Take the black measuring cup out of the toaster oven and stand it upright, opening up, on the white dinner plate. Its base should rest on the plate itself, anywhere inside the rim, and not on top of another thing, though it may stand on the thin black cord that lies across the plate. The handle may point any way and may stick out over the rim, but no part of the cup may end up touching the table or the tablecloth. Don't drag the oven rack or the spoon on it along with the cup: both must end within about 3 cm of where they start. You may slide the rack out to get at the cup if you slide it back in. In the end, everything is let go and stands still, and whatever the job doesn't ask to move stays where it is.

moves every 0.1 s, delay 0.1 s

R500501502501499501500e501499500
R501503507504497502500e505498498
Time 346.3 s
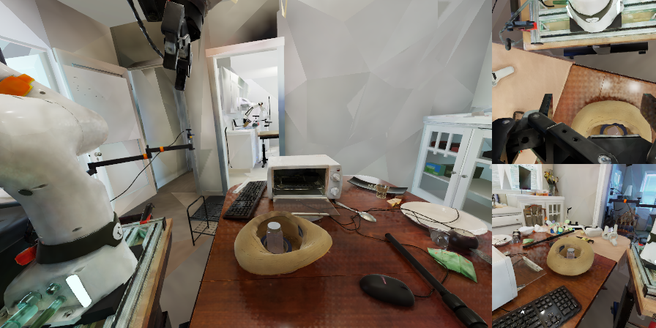C515 R463480346479594471479524595088e371427321

R502507516508494505500e510495496
R503511528514491508500e517492494
R505515539519487511500e526488491
R506517550524484513500e534485488
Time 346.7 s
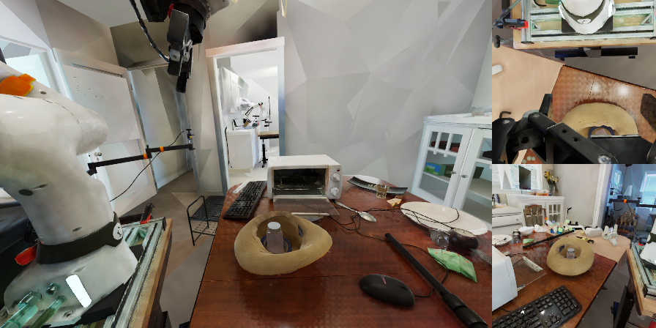C515 R463482351476594477473516595088e373426320

R507518559529482516500e542483488
R507517568533481517500e550482490
R508515575536481518500e557482493
R510512582539482518500e563482497
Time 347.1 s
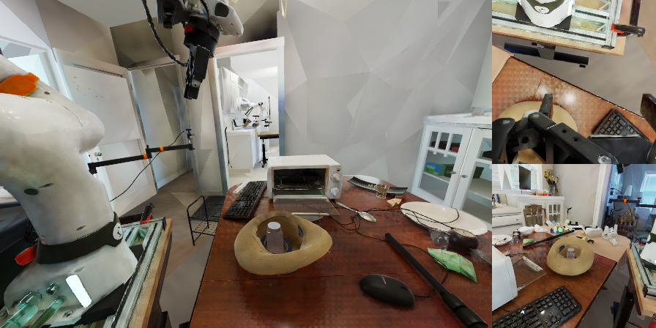C515 R464488368464593499457484589088e383422318

R512510587541483518500e568484503
R516509590542486517500e571487509
R521510591542489515500e573490517
R527513591542493512500e574495524
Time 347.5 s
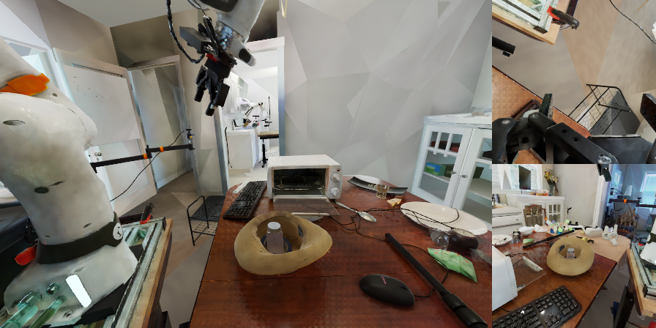C515 R465492393446579529452442566088e400417318

R534519590540498509500e572499532
R542526587538502506500e570504540
R549535582534507503500e566509547
R555545577530511498500e561514554
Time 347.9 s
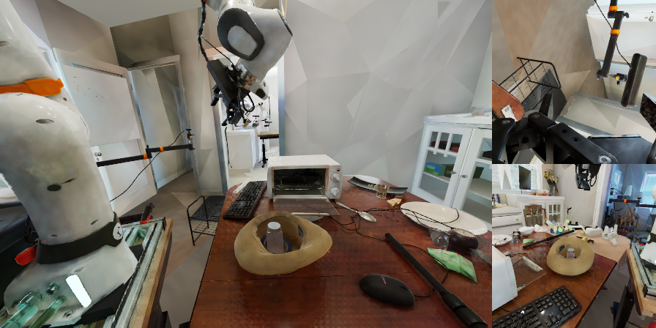C515 R473498419438554557459416535088e419417326

R561556570525514494500e555519559
R564566561521516489500e547524563
R567574551515518484500e538528568
R569581540509518479500e528531571
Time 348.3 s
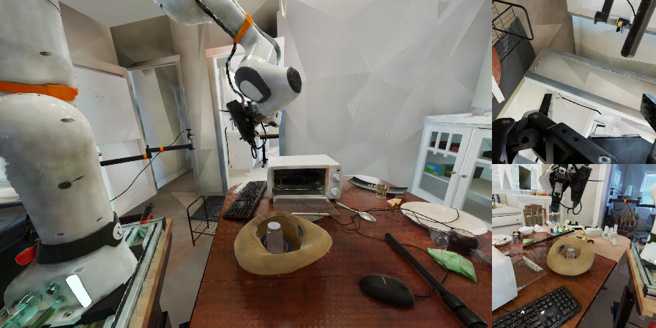C515 R489514439451538579460410518088e434422342

R570584529504518474500e519534571
R570583519500517471500e511537570
R569579509496516468500e503539568
R567572500492514466500e496540566
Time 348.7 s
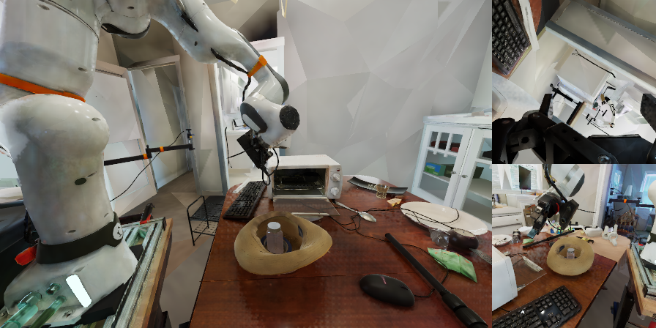C515 R506536447474540588447418521088e440429358

R565563494490512464500e489541562
R562552490488510464500e484541558
R559540488487508464500e480540553
R555530486486506465500e477539548
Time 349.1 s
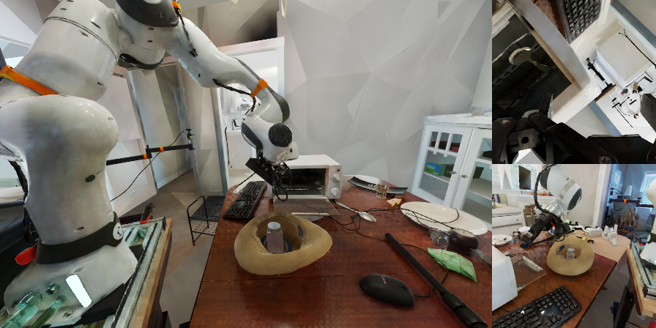C515 R524557445503550587429440536088e439440376

R550519487486505466500e476537543
R545511489487503468500e475535537
R539504491487502471500e475532532
R533499493489502475500e477529527
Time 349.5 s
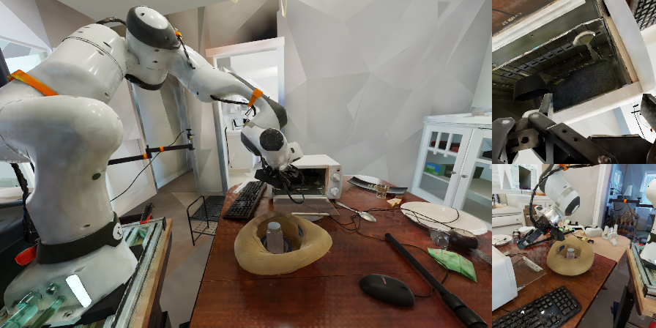C515 R539564440526555580417470547088e433450387

R527496495490501479500e480524522
R521495496492501483500e483519516
R515495498494501487500e487514511
R510495499496500491500e491509507
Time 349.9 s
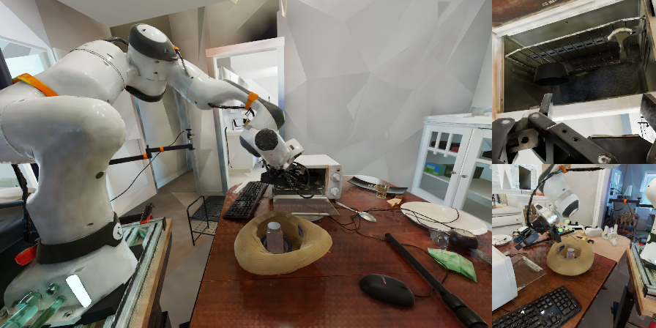C515 R547565438539555574414493551088e428457394

R507495500497500494500
R505495500498500496500
R504495500499501496500
R503495501499501497500
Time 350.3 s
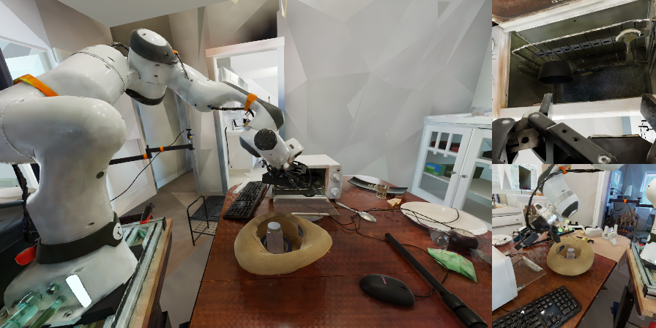C515 R548565438541555573414497550088e427459395

R503495501499500497500
R502496501
R501497501
hold
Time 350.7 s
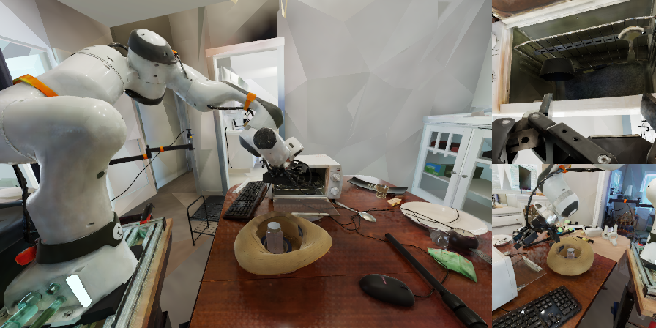C515 R549564438542555572414499551088e426459395

hold
hold
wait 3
R509511505504501498500
R517522510507502496500
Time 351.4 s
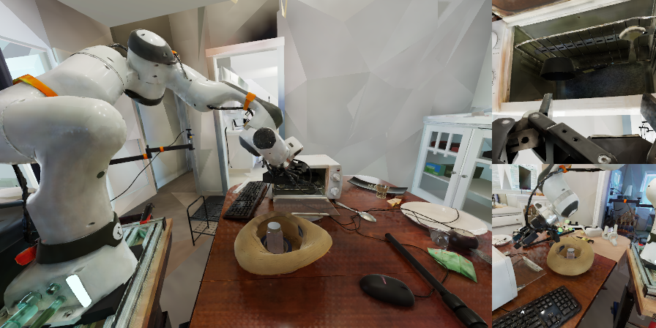C515 R549563438543554572414500551088e426460396

R521530513509502496500
R523539518510501496493
R526541523510500496493
R525536524510500496494e539534501
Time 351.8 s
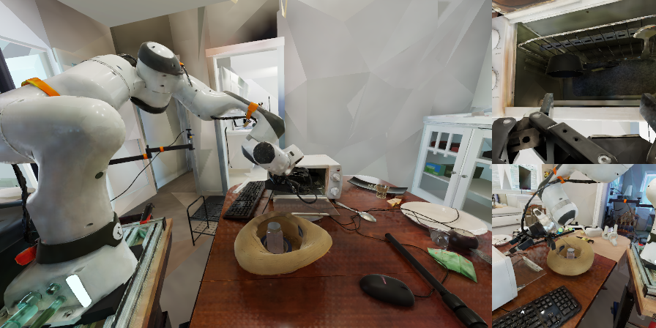C515 R554570441548546574416501554083e430467398

R524533530510499497500e540530497
R523529535511499497500
R522521535510499497500
R518518538509499497500e536520490
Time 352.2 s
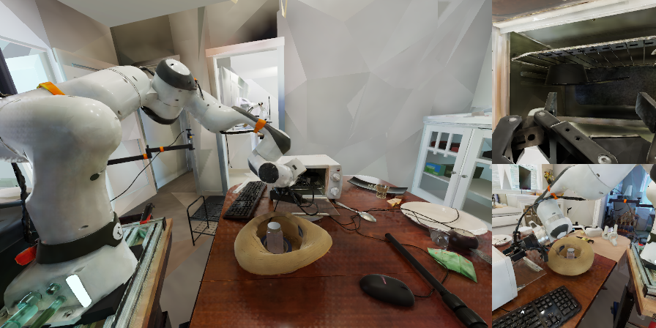C515 R559580449550538577416499555081e438476399

R513516538507499497500e534515489
R512513535507500498500
R512507526505501498500
R511504522504501499500e527503487
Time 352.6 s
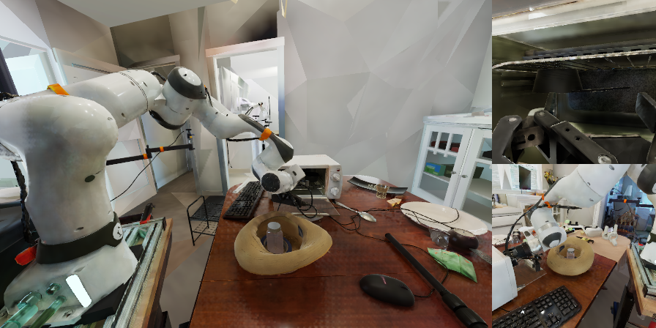C515 R561585458550532580416498554081e444481398

R508504519503501499500e527499485
R507502517503501499500
R508498514503501499500
R507495512503501500500e523493484
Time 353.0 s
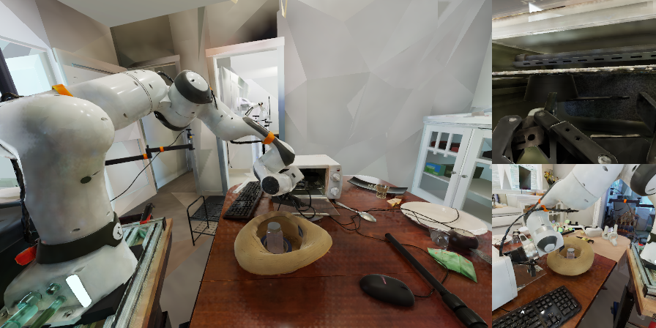C515 R562588465551530581416498554081e449484396

R506495512e523493484
R505495512
R505493511503500500500
R504491508
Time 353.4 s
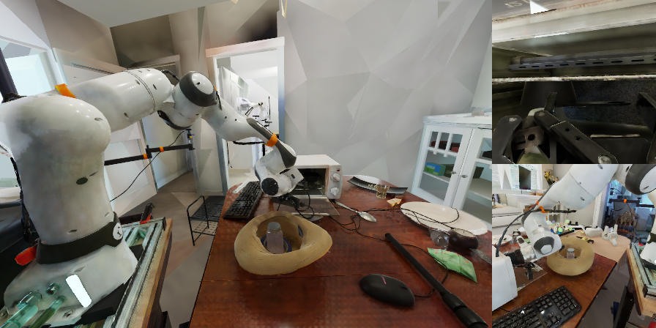C515 R563589468552529581416497555081e453484394

R503492505e513492489
R502493503e512491490
R503493502
R503491501
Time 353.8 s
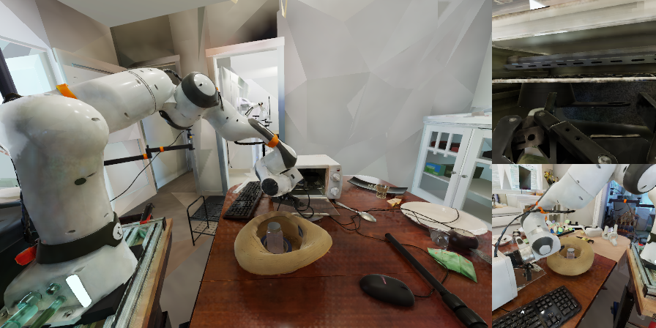C515 R563590469552528581416497555081e455485393

R502490501
R502490501
R501493500
R499497500
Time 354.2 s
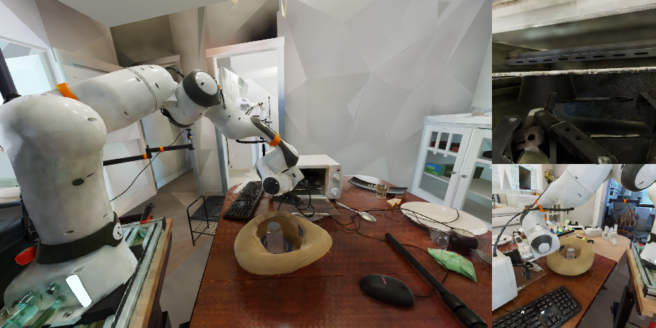C515 R564588470552527581416497554081e457483391

R498501499
R497504499
R497504498
R498503498
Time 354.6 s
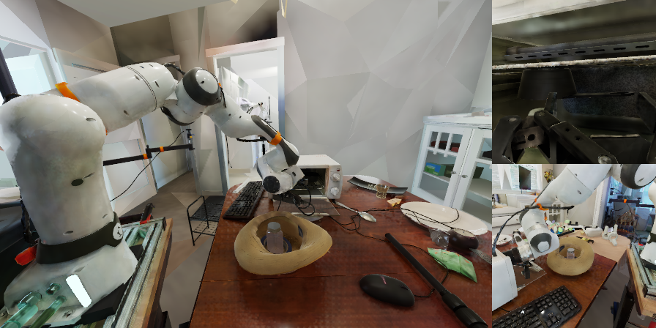C515 R564587470552527581416496554081e457482391

R499503498
R499502499
hold
hold
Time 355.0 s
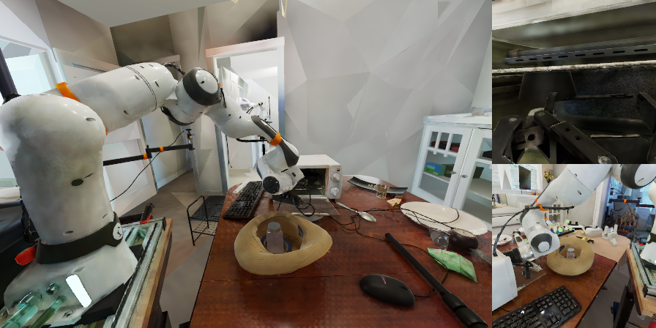C515 R564587469552527581416496555081e457482391

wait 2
R501500506
R502501512
R503502518499499500500
R505503522e508514497
R507505524e510517496
R509506525
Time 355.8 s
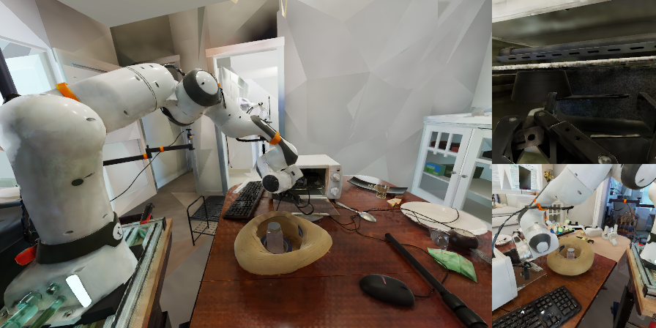C515 R563587473551528581416497554081e457483391

R514506522
R517506520
R516506517
R515506514e516522491
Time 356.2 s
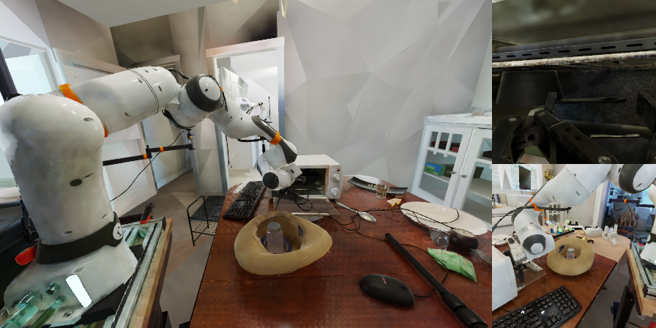C515 R564587478551528581416497553081e459486391

R514506509e516517490
R514504504
R514502497
R511503493
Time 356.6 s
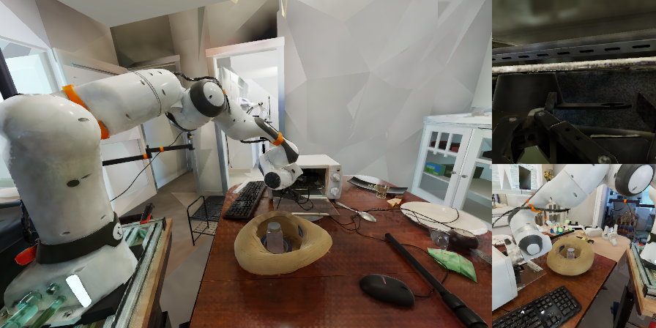C515 R566588480550528582415497553081e461489389

R508503488
R506502483
R508502475499502500500
R510501469
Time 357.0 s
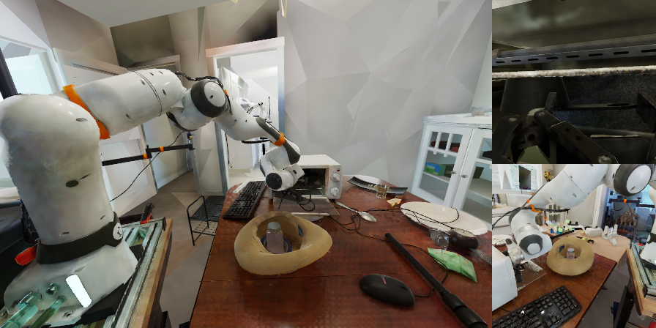C515 R567589478550529581415497553081e462489388

R514498465498504500500e510484489
R516495464498504499500
R519491465498504500500
R518491468498504500500
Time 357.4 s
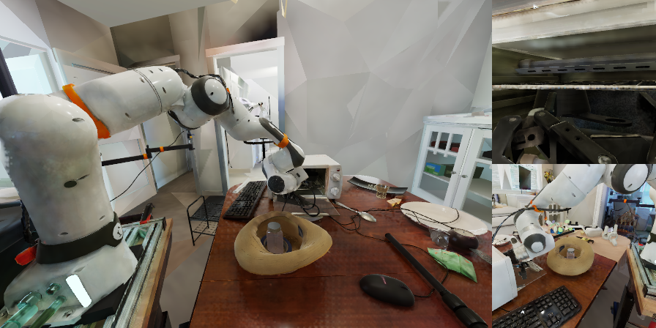C515 R571591469553531579417499556081e464487386

R511492478498503501500
R510494481498503501500
R509496484498503502500
R508497486498502502500
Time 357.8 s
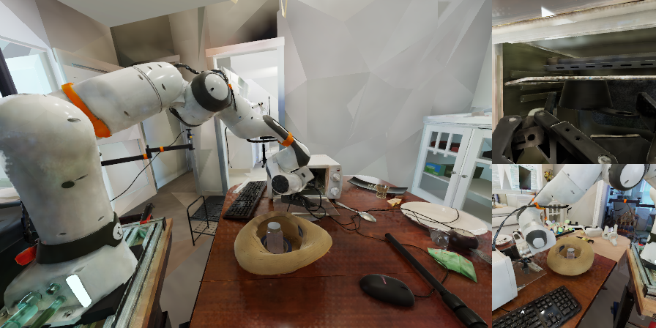C515 R575590463555532577419501558081e466485384

R502496489497502503500
R497494492497502504500
R492493495497502504500
R492493497498501504500
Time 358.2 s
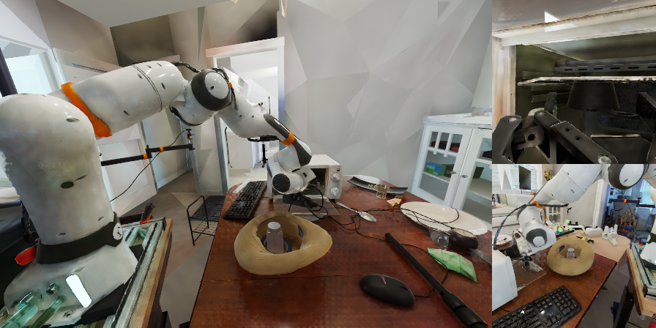C515 R576590460556534576419502559081e466485384

R490494498498501504500
R489495498498501505500
R488495497497502505500
R488494498497502505500
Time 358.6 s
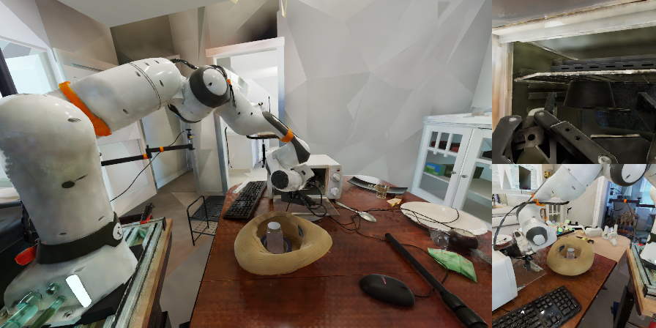C515 R574589460555537575419502559081e465482384

R490494498498501505500
R493495498499501504500
R495496497500501503500
R497497496500502503500
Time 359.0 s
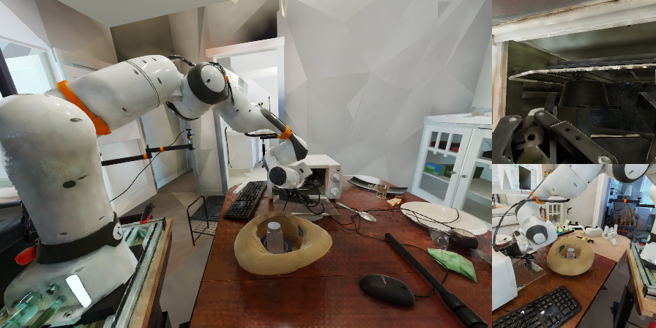C515 R572589460554540574419503558081e464480385

R497497497501502503500
R498496498501502503500
R498496499
R498497499
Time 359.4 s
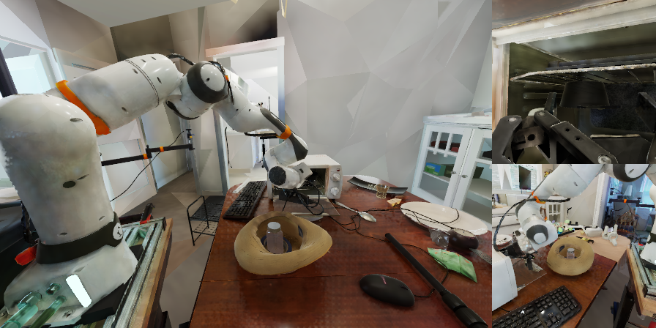C515 R572588460555540573419501559081e464479385

R498498500
hold
hold
hold
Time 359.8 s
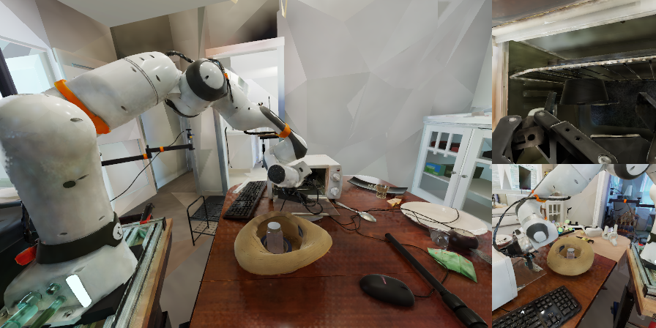C515 R571587460555541573420500560081e464478384

hold
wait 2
R500502499500501500478
R498503497500503500478
R498503497500503500461
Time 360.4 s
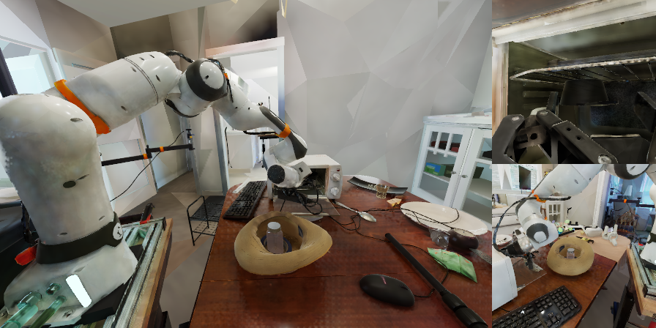C515 R571588459555541573420500560078e464478384

R498502498500502499471
R500500499500502499481
R501498499500502499491
R502498499
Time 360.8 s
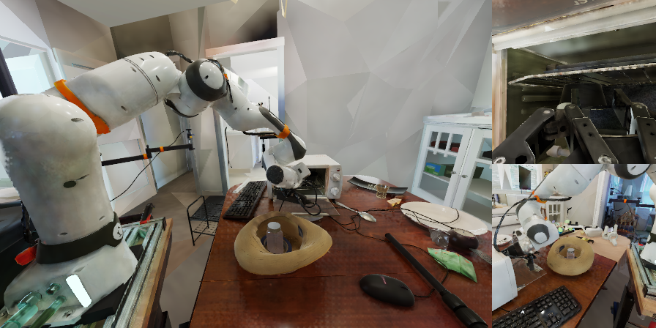C515 R570589459555542573420499560038e463478385

R503498499
R502498499
R502498499
hold
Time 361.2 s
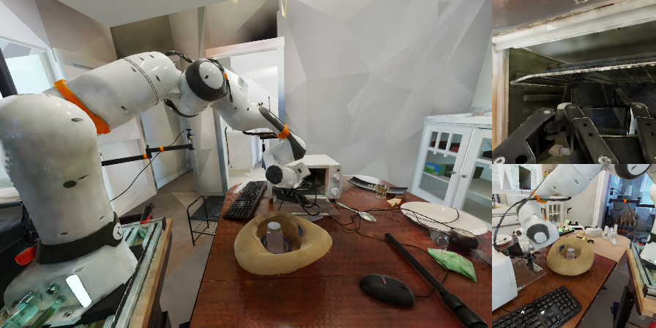C515 R570589459556541572421499562038e463478385

hold
hold
R500500499500500499490
R500500499500500499490
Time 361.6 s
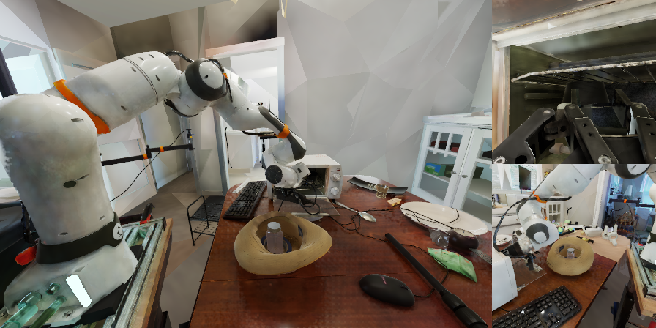C515 R571588459556541572422500562037e463478385

R500501500500500500493
hold
hold
hold
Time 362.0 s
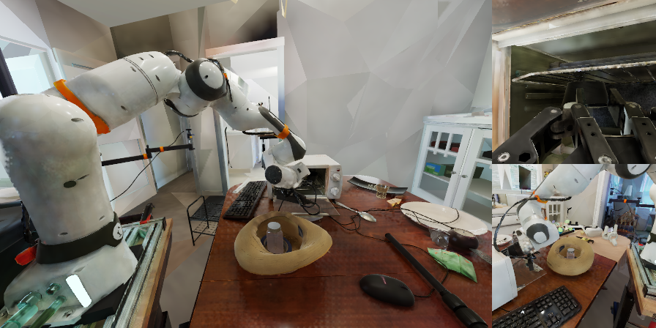C515 R571588459557541571422500562028e463478385

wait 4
R500501500500499500472
R500500500500499500472
R500501500500499500475
R500501500500499500479
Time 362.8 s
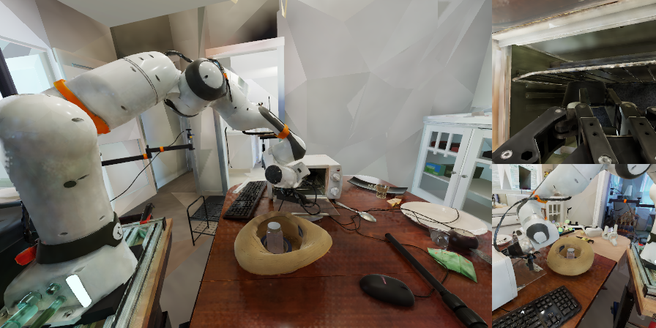C515 R571588459557541571422501562022e463478385

R500501500500499500479
R500501500500499500479
R499501500
R499501501
hold
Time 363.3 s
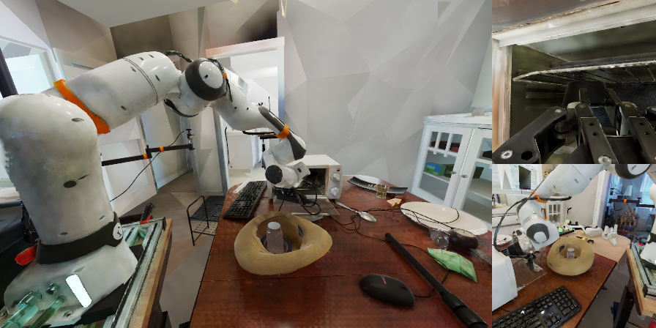C515 R571588459557541571421501562022e463477385

hold
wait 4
R500498501502500499490
R499495500504500498490
R499493499505501497490
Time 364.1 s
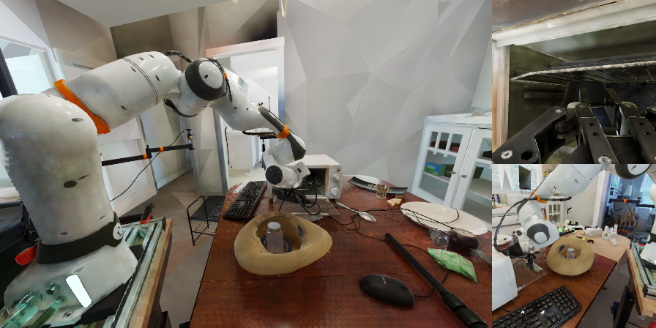C515 R570588459556540572421500561022e463477385

R499491496505501496490
R499487481504502496490
R497483467502502496490e491475498
R494478456498504499490e487464496
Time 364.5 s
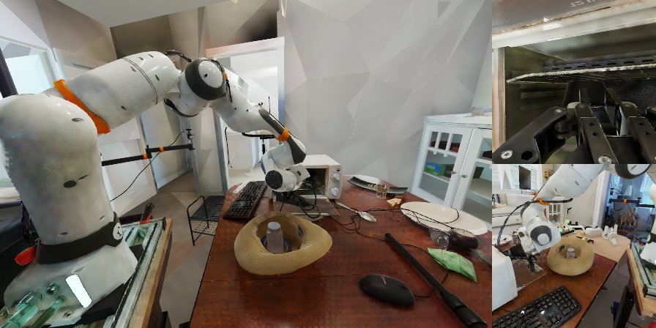C515 R569588458555537575420498560022e463476385

R491473451494505502490
R490473464495505503490
R486472465494505505490
R484473462492505506490
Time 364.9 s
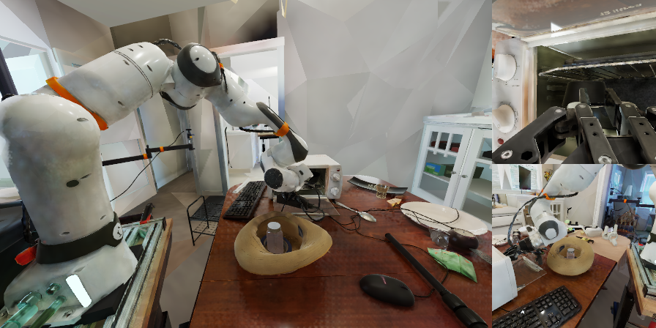C515 R568585446557540572422500562022e460469384

R483475459491505507490
R481474457493505506490e481457487
R480473456495504504490e481458485
R477474455497504503490
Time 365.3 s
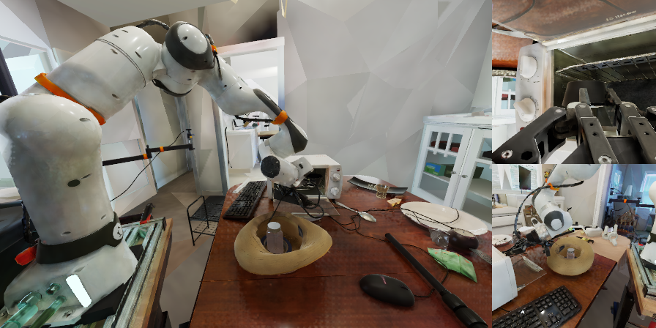C515 R565580434557549566424500565022e457459381

R481479467498503502490
R485479466499503502490
R489478463
R491477457499503500490
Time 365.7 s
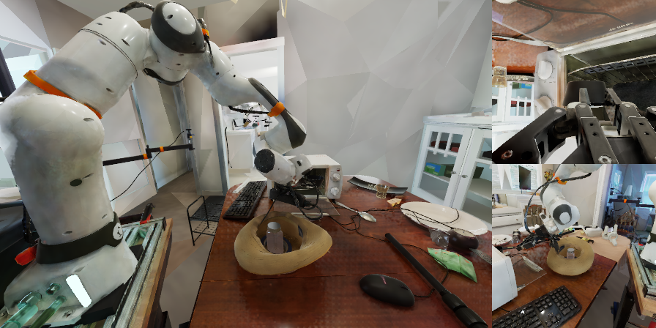C515 R561576424558552563426500567022e454452378

R494480468e490478486
R503481469501503499490e495484488
R512483469501503499490
R519486466501504499490
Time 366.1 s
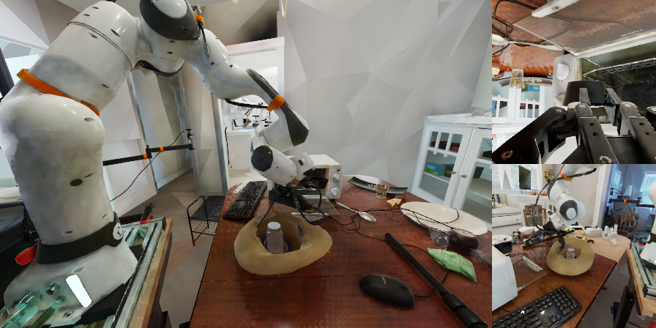C515 R560573411559554560429500570022e452447374

R518487474501504499490
R524488474501505499490
R530489474501505499490
R536489471501506498490
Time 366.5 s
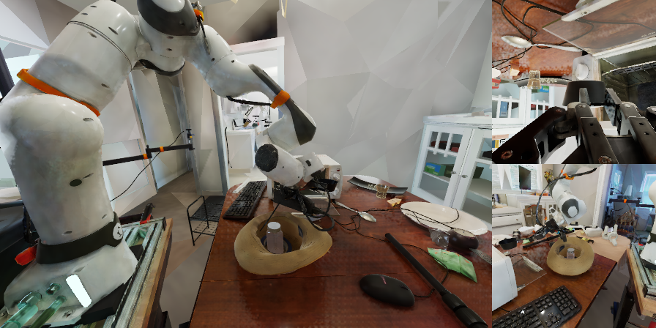C515 R564572403561554558432500573022e453446372

R534490478501505498490
R539492479500505498490
R544495480500506498490
R550496478499507498490
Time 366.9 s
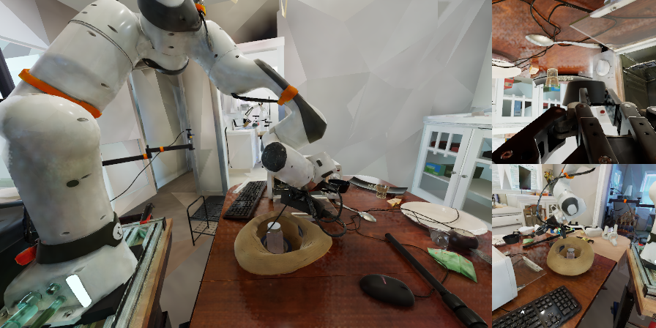C515 R570570394564554555436499577022e456446370

R543499482498506498490
R546501483498507499490
R550502484497508500490
R556502483497509500490
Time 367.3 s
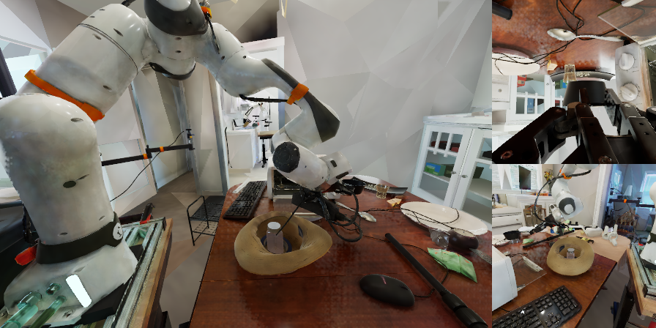C515 R581569388568553551441498581022e460450369

R548502487497508499490
R550506489498508499490
R552510489498509500490
R557511489498510500490e525545505
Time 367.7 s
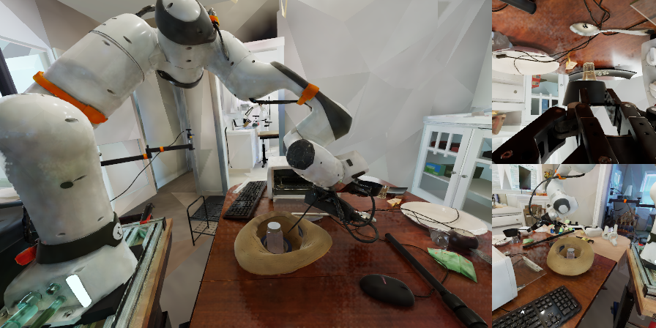C515 R592569383571553546447498585022e465456370

R549510492498508500490e522539504
R550513494497508500490
R552516494497509500490
R558516493497510499490
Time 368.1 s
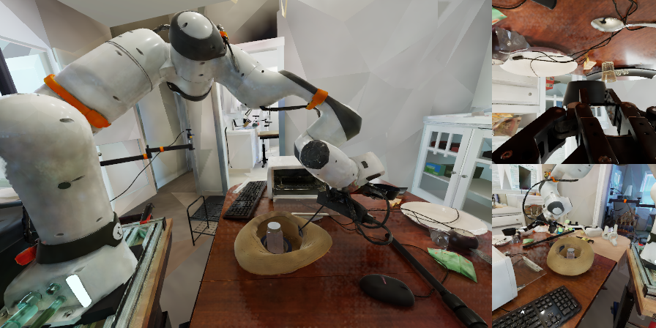C515 R603571381574554540453498588022e469464371

R549514495498508499490
R550517497498509499490
R551520498498509500490
R554520500499510500490
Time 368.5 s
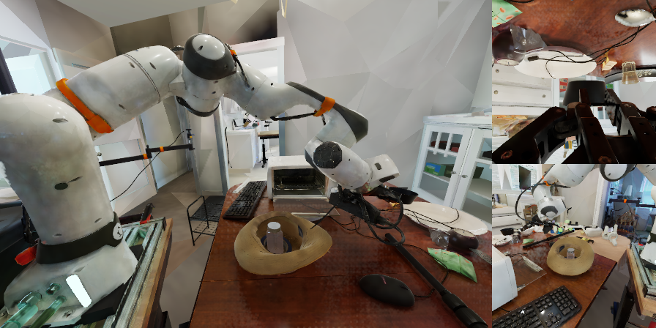C515 R614574379576555534460499592022e474476371

R547518501499508499490
R544517501500508498490
R539515501500508498490
R536512501500508498490
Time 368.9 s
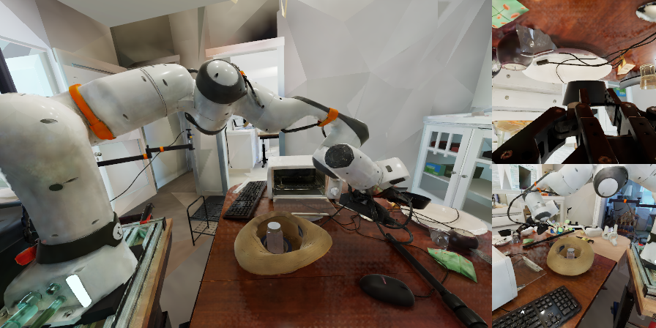C515 R625578380577558528466500594022e480489368

R532510501501507497490
R528508500501506497490
R524506499502505496490
R522503497502505496490
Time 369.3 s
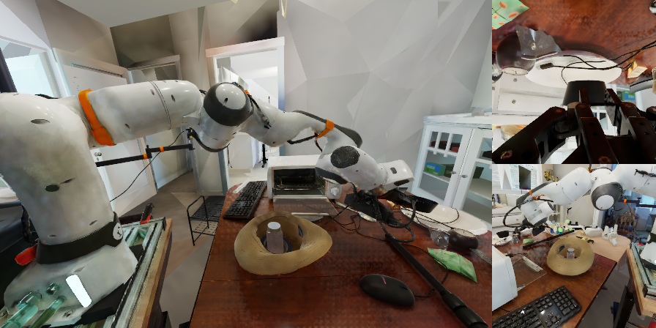C515 R631582382577559524470500595022e482501365

R521501496501505496490
R520501496501504496490
R518501497501504496490
R514502497501503496490
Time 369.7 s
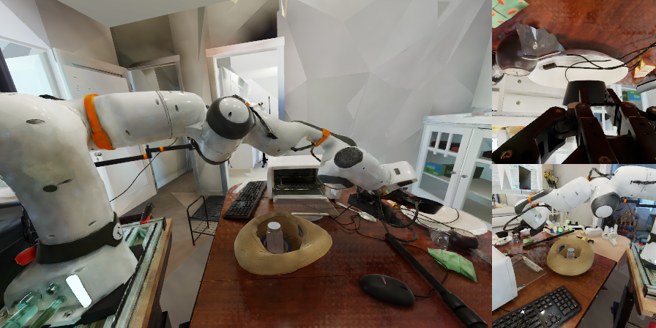C515 R635583382578559522472500596022e483508362

R511501497501503496490
R509499496501502496490
R508497496502502496490
R507495495502502496490
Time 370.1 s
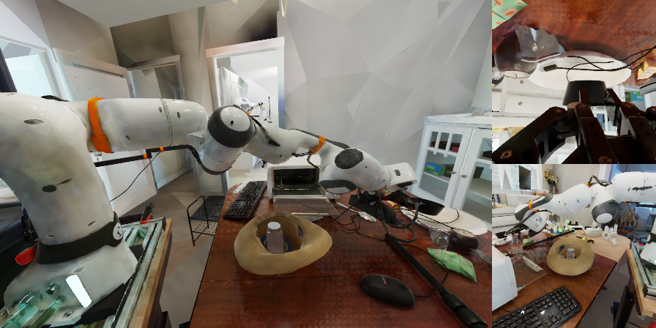C515 R636584382578559521473501596022e483514360

R507495494501502496490
R505496496501501497490
R504497500
R502497503
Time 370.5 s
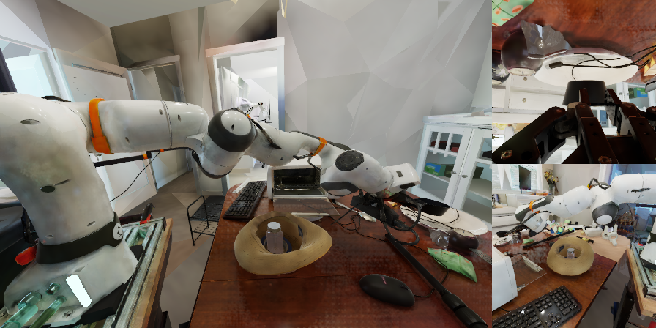C515 R638584380580557520475501597022e483516358

R500497504
R500498503
hold
hold
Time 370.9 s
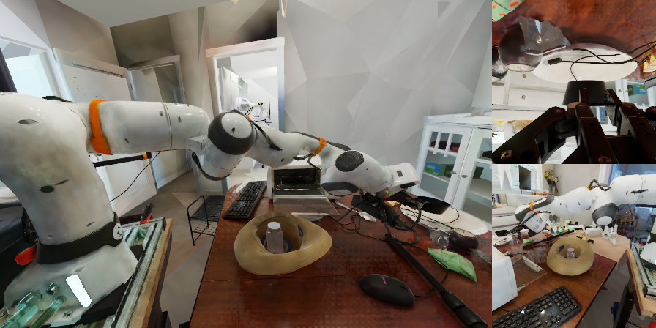C515 R638583381580556521475500597022e483518357

hold
R499501499
R498507498
R497512496500501499490
R496517495
R496519495500501498490
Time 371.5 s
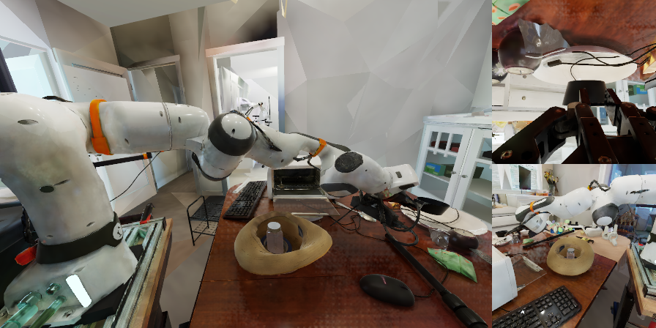C515 R638585381580556520475500597022e483519356

R497518496501501497490
R499515497501501497490
R499512499502501497490
R500507500
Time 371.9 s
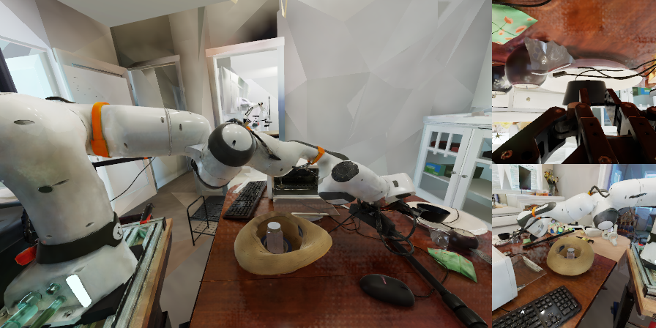C515 R637590379581555519478500597022e483524354

R500506501
R500505501
R500506501500499498490
R500507500e495519489
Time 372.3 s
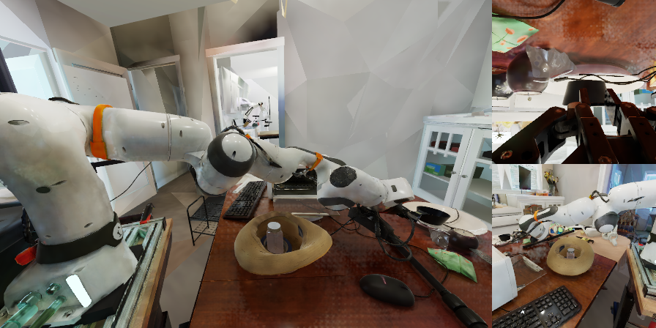C515 R636593378582554518478500598022e482528351

R501505500e496516490
R502503500e496513492
R502502501e497511494
R501502502e497510495
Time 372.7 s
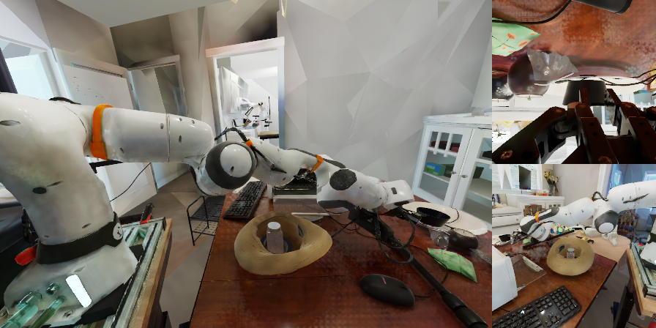C515 R636594378582554519478500597022e482530349

R501503502e497510496
R501503501e497509497
R501503501e497508497
R501502500e498507497
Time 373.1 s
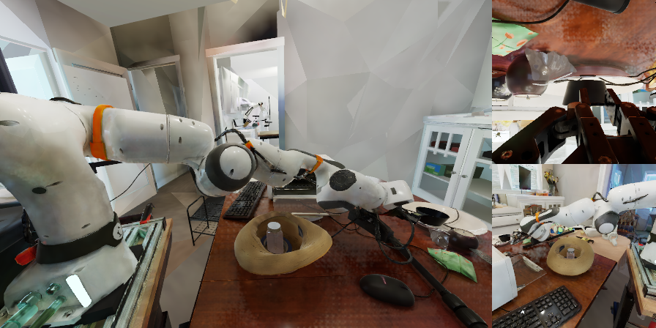C515 R636594378582553519477500597022e481531349

R500501500500500500519
R500501500500500500519
R499502500500500500519
R499501499500500500511
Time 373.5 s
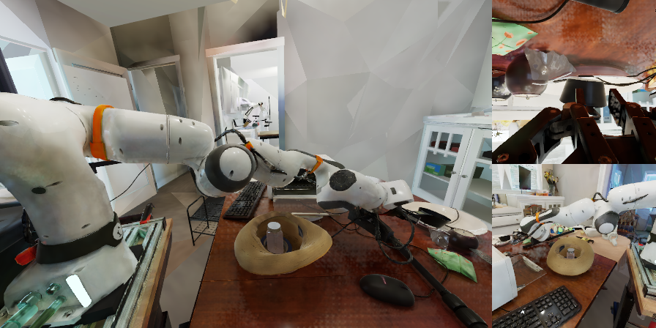C515 R636594379582553519477500597034e481531349

R500501499
hold
hold
hold
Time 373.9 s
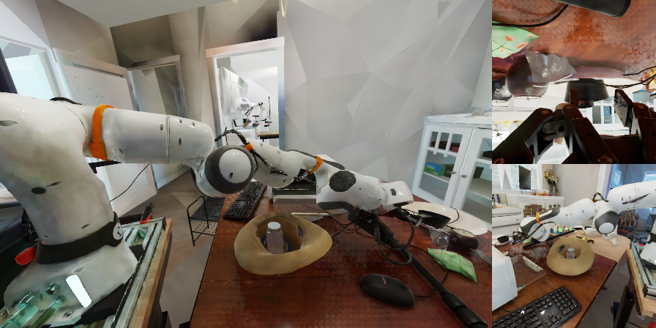C515 R636595378582553519477500597041e481531349

hold
hold
hold
hold
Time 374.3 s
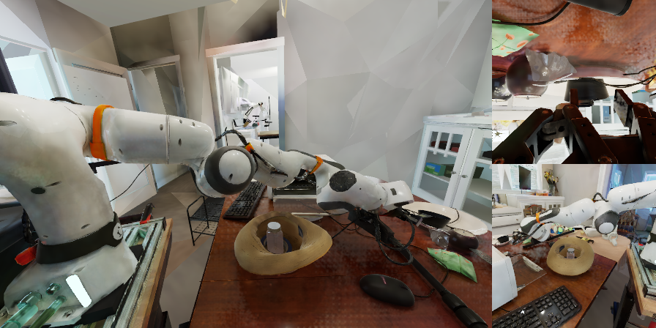C515 R636594378582553520477500597041e481532349

R496494499500500501514
R492488498500500502514
R489475498499500505527e515418530
R486463502498499508518e517397532
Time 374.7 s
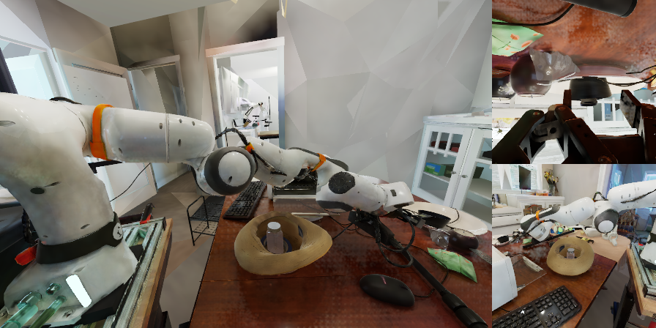C515 R636594377583552519477500597053e481531349

R485451507498499510525
R482447508497499512518
R478468507498499512508
R476489502498499511500
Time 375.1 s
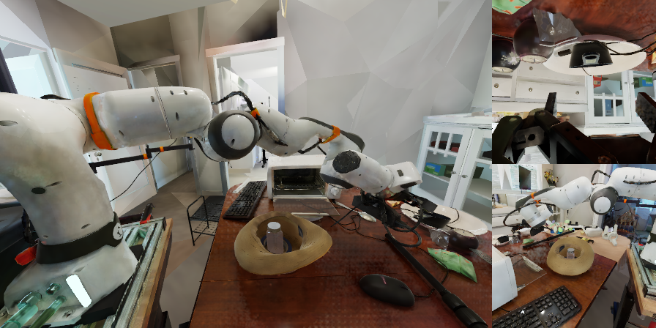C515 R637578378583553519477501597080e486509356

R477505495498500510500
R481511492499500508500
R485510493499500507500
R488505496500500505500
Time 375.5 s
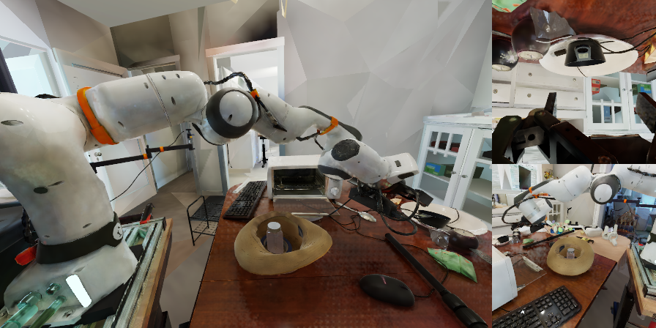C515 R634576378580557518477501597080e485499358

R489503496499500504500
R490506495499500504500
R490513492499501504500
R491517491499501504500
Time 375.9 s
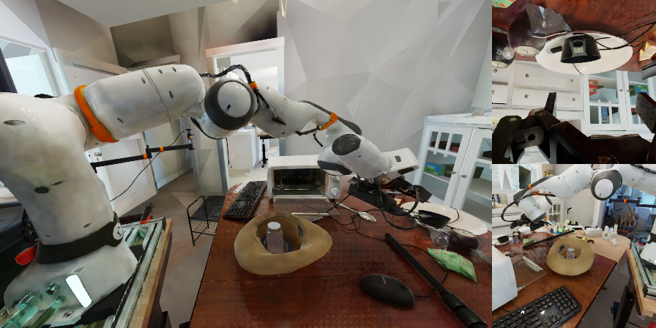C515 R634573379579558519476500597080e485495359

R493516492
R497510496
R500503500
R503498503
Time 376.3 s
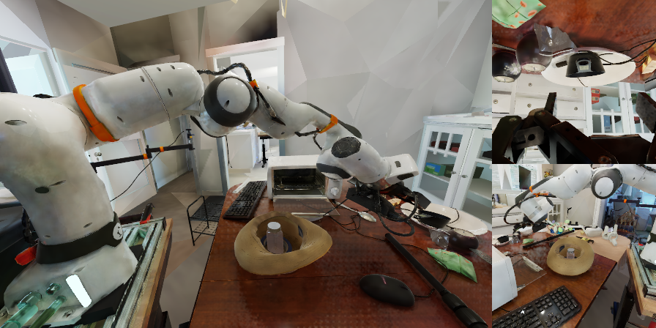C515 R631578377577561518477500597080e485494359

R503497503
R503497503
R503498502
R503498501
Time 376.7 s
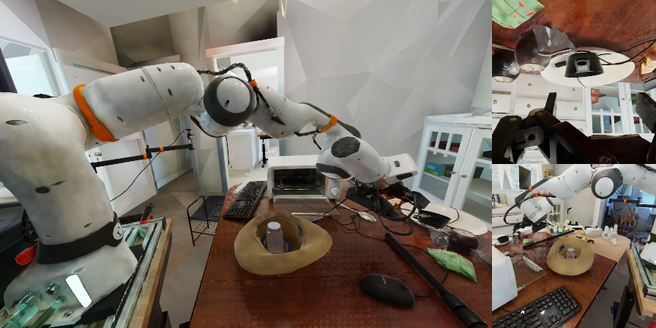C515 R631577377577561518477500597080e485494360

R503498500
R503499500
R503500499
R502501499
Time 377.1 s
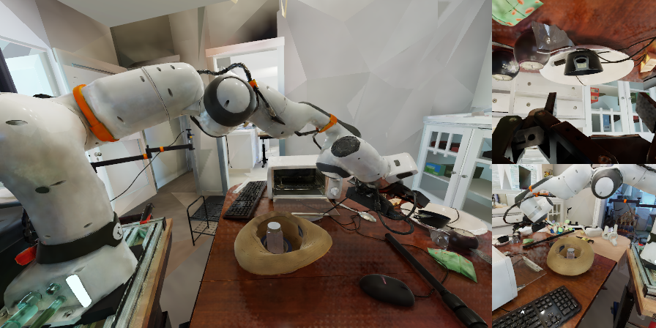C515 R631577378577561518477500597080e485494360

R502502499
R501502499
R501502499
R504507502499494497500
R507511505497488494500
R509515508497482492492
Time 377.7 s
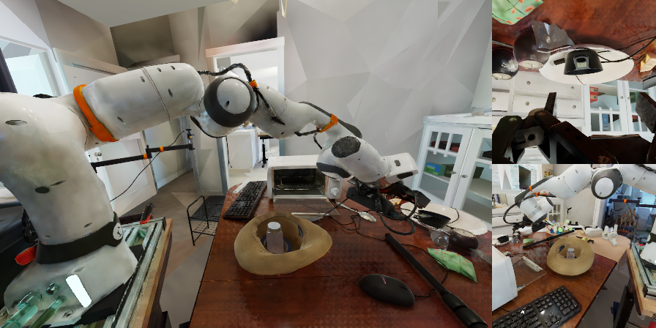C515 R631577378577560520475501597080e485495359

R512515508496480490492
R513514509496479489490
R513513511496479488500
R512513513497480489493
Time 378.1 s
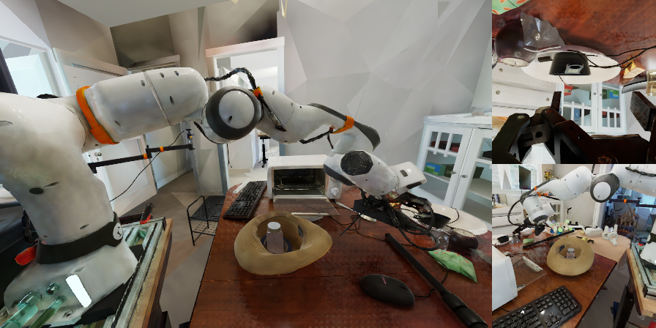C515 R634582380576556533457506590070e487500354

R510512512497482490500
R509510511498485491500
R506506508498490493500
R506505508498491493500
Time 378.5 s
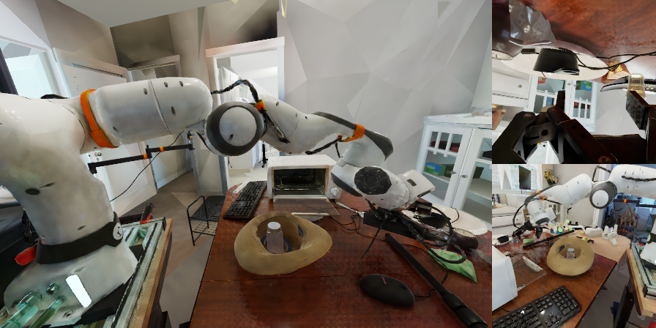C515 R636586382574551544444511582064e488506349

R505505508498491493500
R506505508498490493500
R506507506498489493500
R505507504497491494500
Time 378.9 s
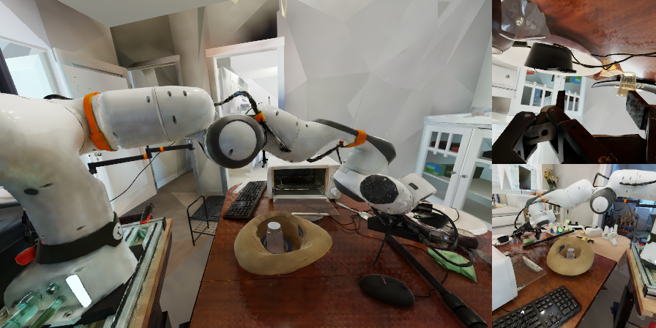C515 R637587384572547551437515576064e488514347

R503506503498494496500e492541486
R500504504499497497500
R500501505
R500498505
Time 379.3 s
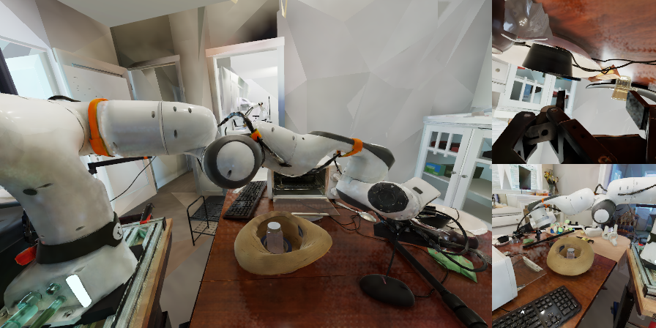C515 R638589384571546554433519572064e486523343

R501497504
R500498502
hold
hold
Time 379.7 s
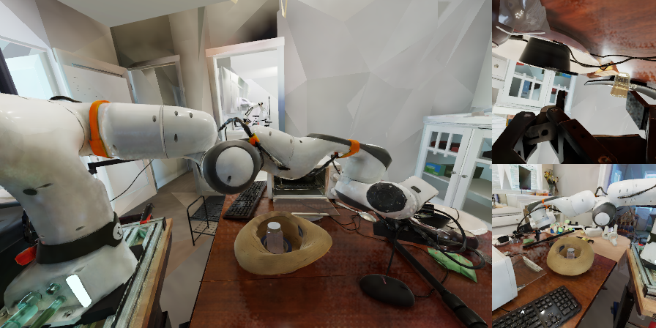C515 R638588386571544555433519572064e485526343

R500502499
R500502499e501496501
R500502499
hold
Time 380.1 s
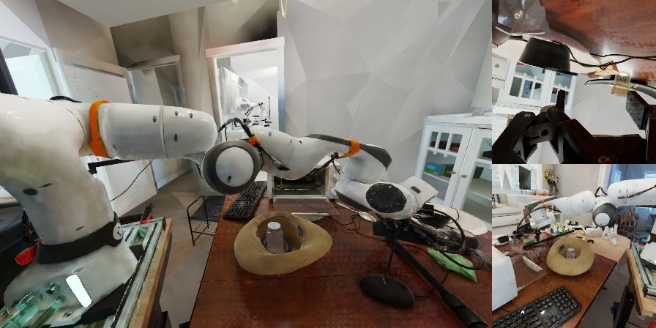C515 R638588385572544555433519572064e485526343

hold
hold
hold
hold
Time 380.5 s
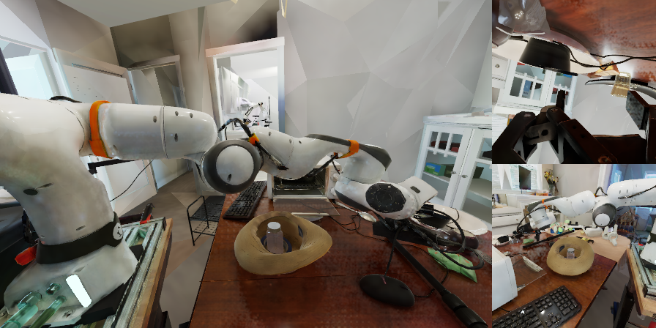C515 R638588385572544554433519572064e485526343

hold
hold
hold
hold
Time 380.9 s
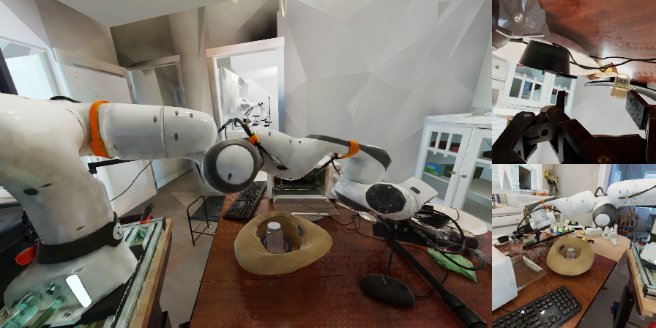C515 R638589385571544554433519572064e485526343

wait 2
R499502499
R498506499500500501500
R496511498
R495513499499500501500
R494515499499500501500
R494516500499500501500
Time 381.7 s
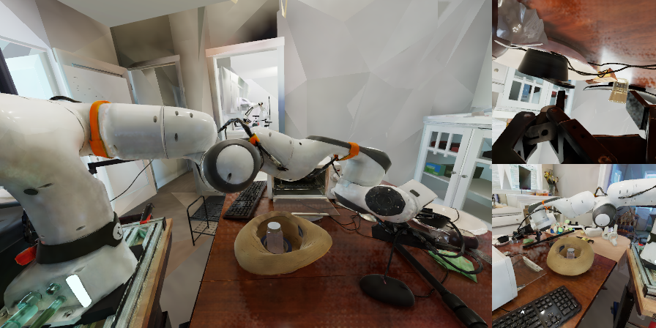C515 R637591385571545554433519572064e485526343

R494516499499500501500
R494516499
R494516499499500501500e498505499
R494515499e498505499
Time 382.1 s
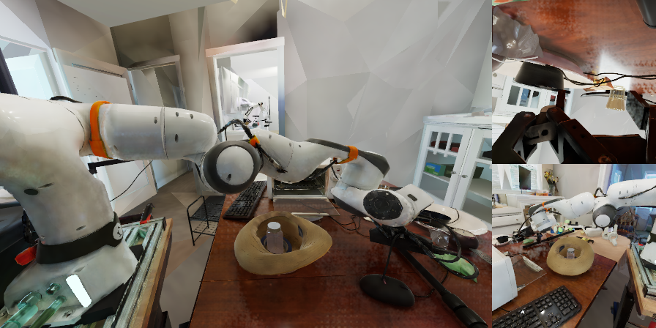C515 R635596384570547554433518572064e485526343

R490511499498499502500
R486507498497499503500
R484496498496499504500e509435531
R482484500496500506500e507426533
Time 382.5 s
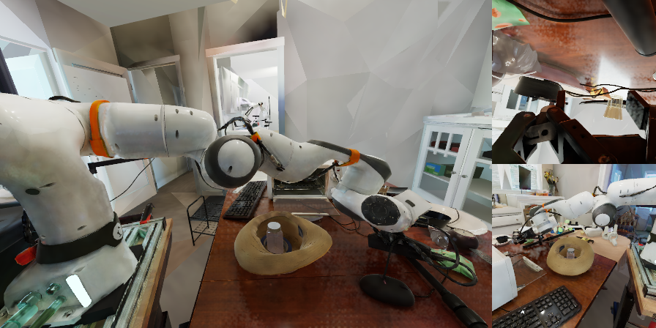C515 R634600383570549553433519571064e485525344

R483469501496500506500
R483460501496500507500
R484455501497500506500
R485455500497499506500
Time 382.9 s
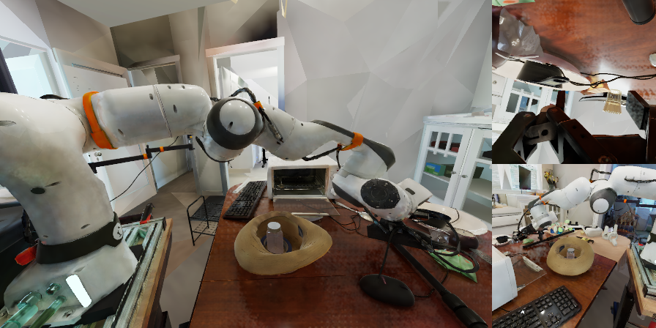C515 R632593383568552551432519571064e487508351

R485471501498499506500
R486487502498499506500
R487500503499499505500
R489507503499499504500
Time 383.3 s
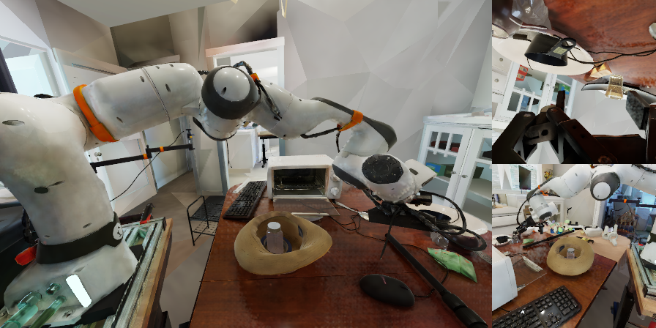C515 R631580382568555550432519571064e487493355

R492507504499499504500
R494505505500498503500
R497501505
R499498504
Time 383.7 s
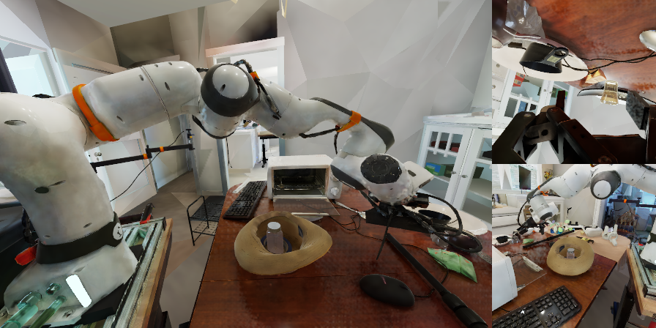C515 R628582382565557550431518570064e486492356

R500498502
hold
hold
hold
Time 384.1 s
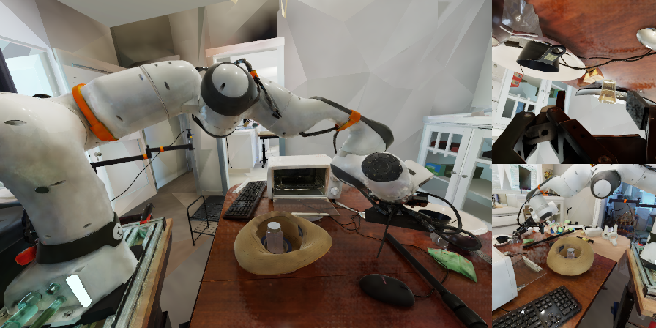C515 R628582383565557550431517570064e486491356

hold
hold
hold
hold
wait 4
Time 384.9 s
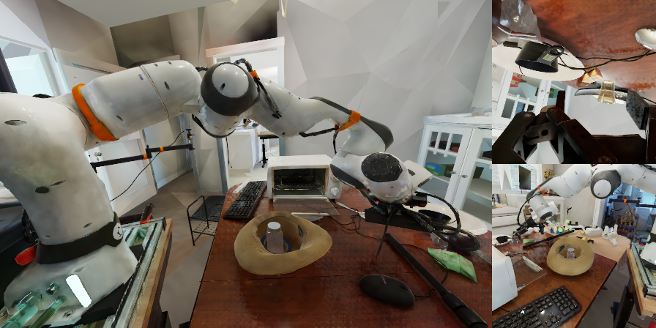C515 R628582383565557550430517570064e486491356

hold
hold
hold
hold
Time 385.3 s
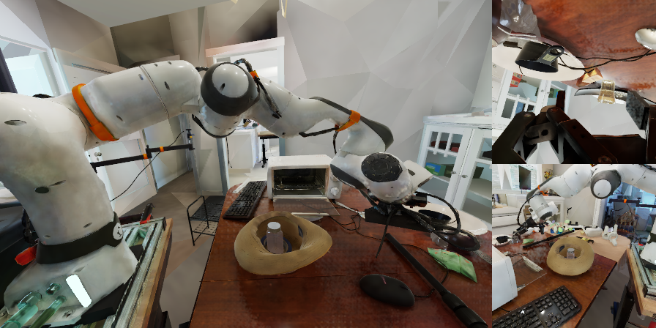C515 R628582383565557550430517570064e486491356

hold
hold
hold
hold
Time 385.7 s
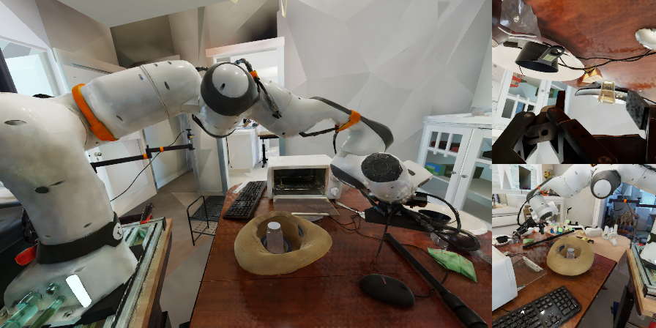C515 R628582383565557550430517570064e486491356

done
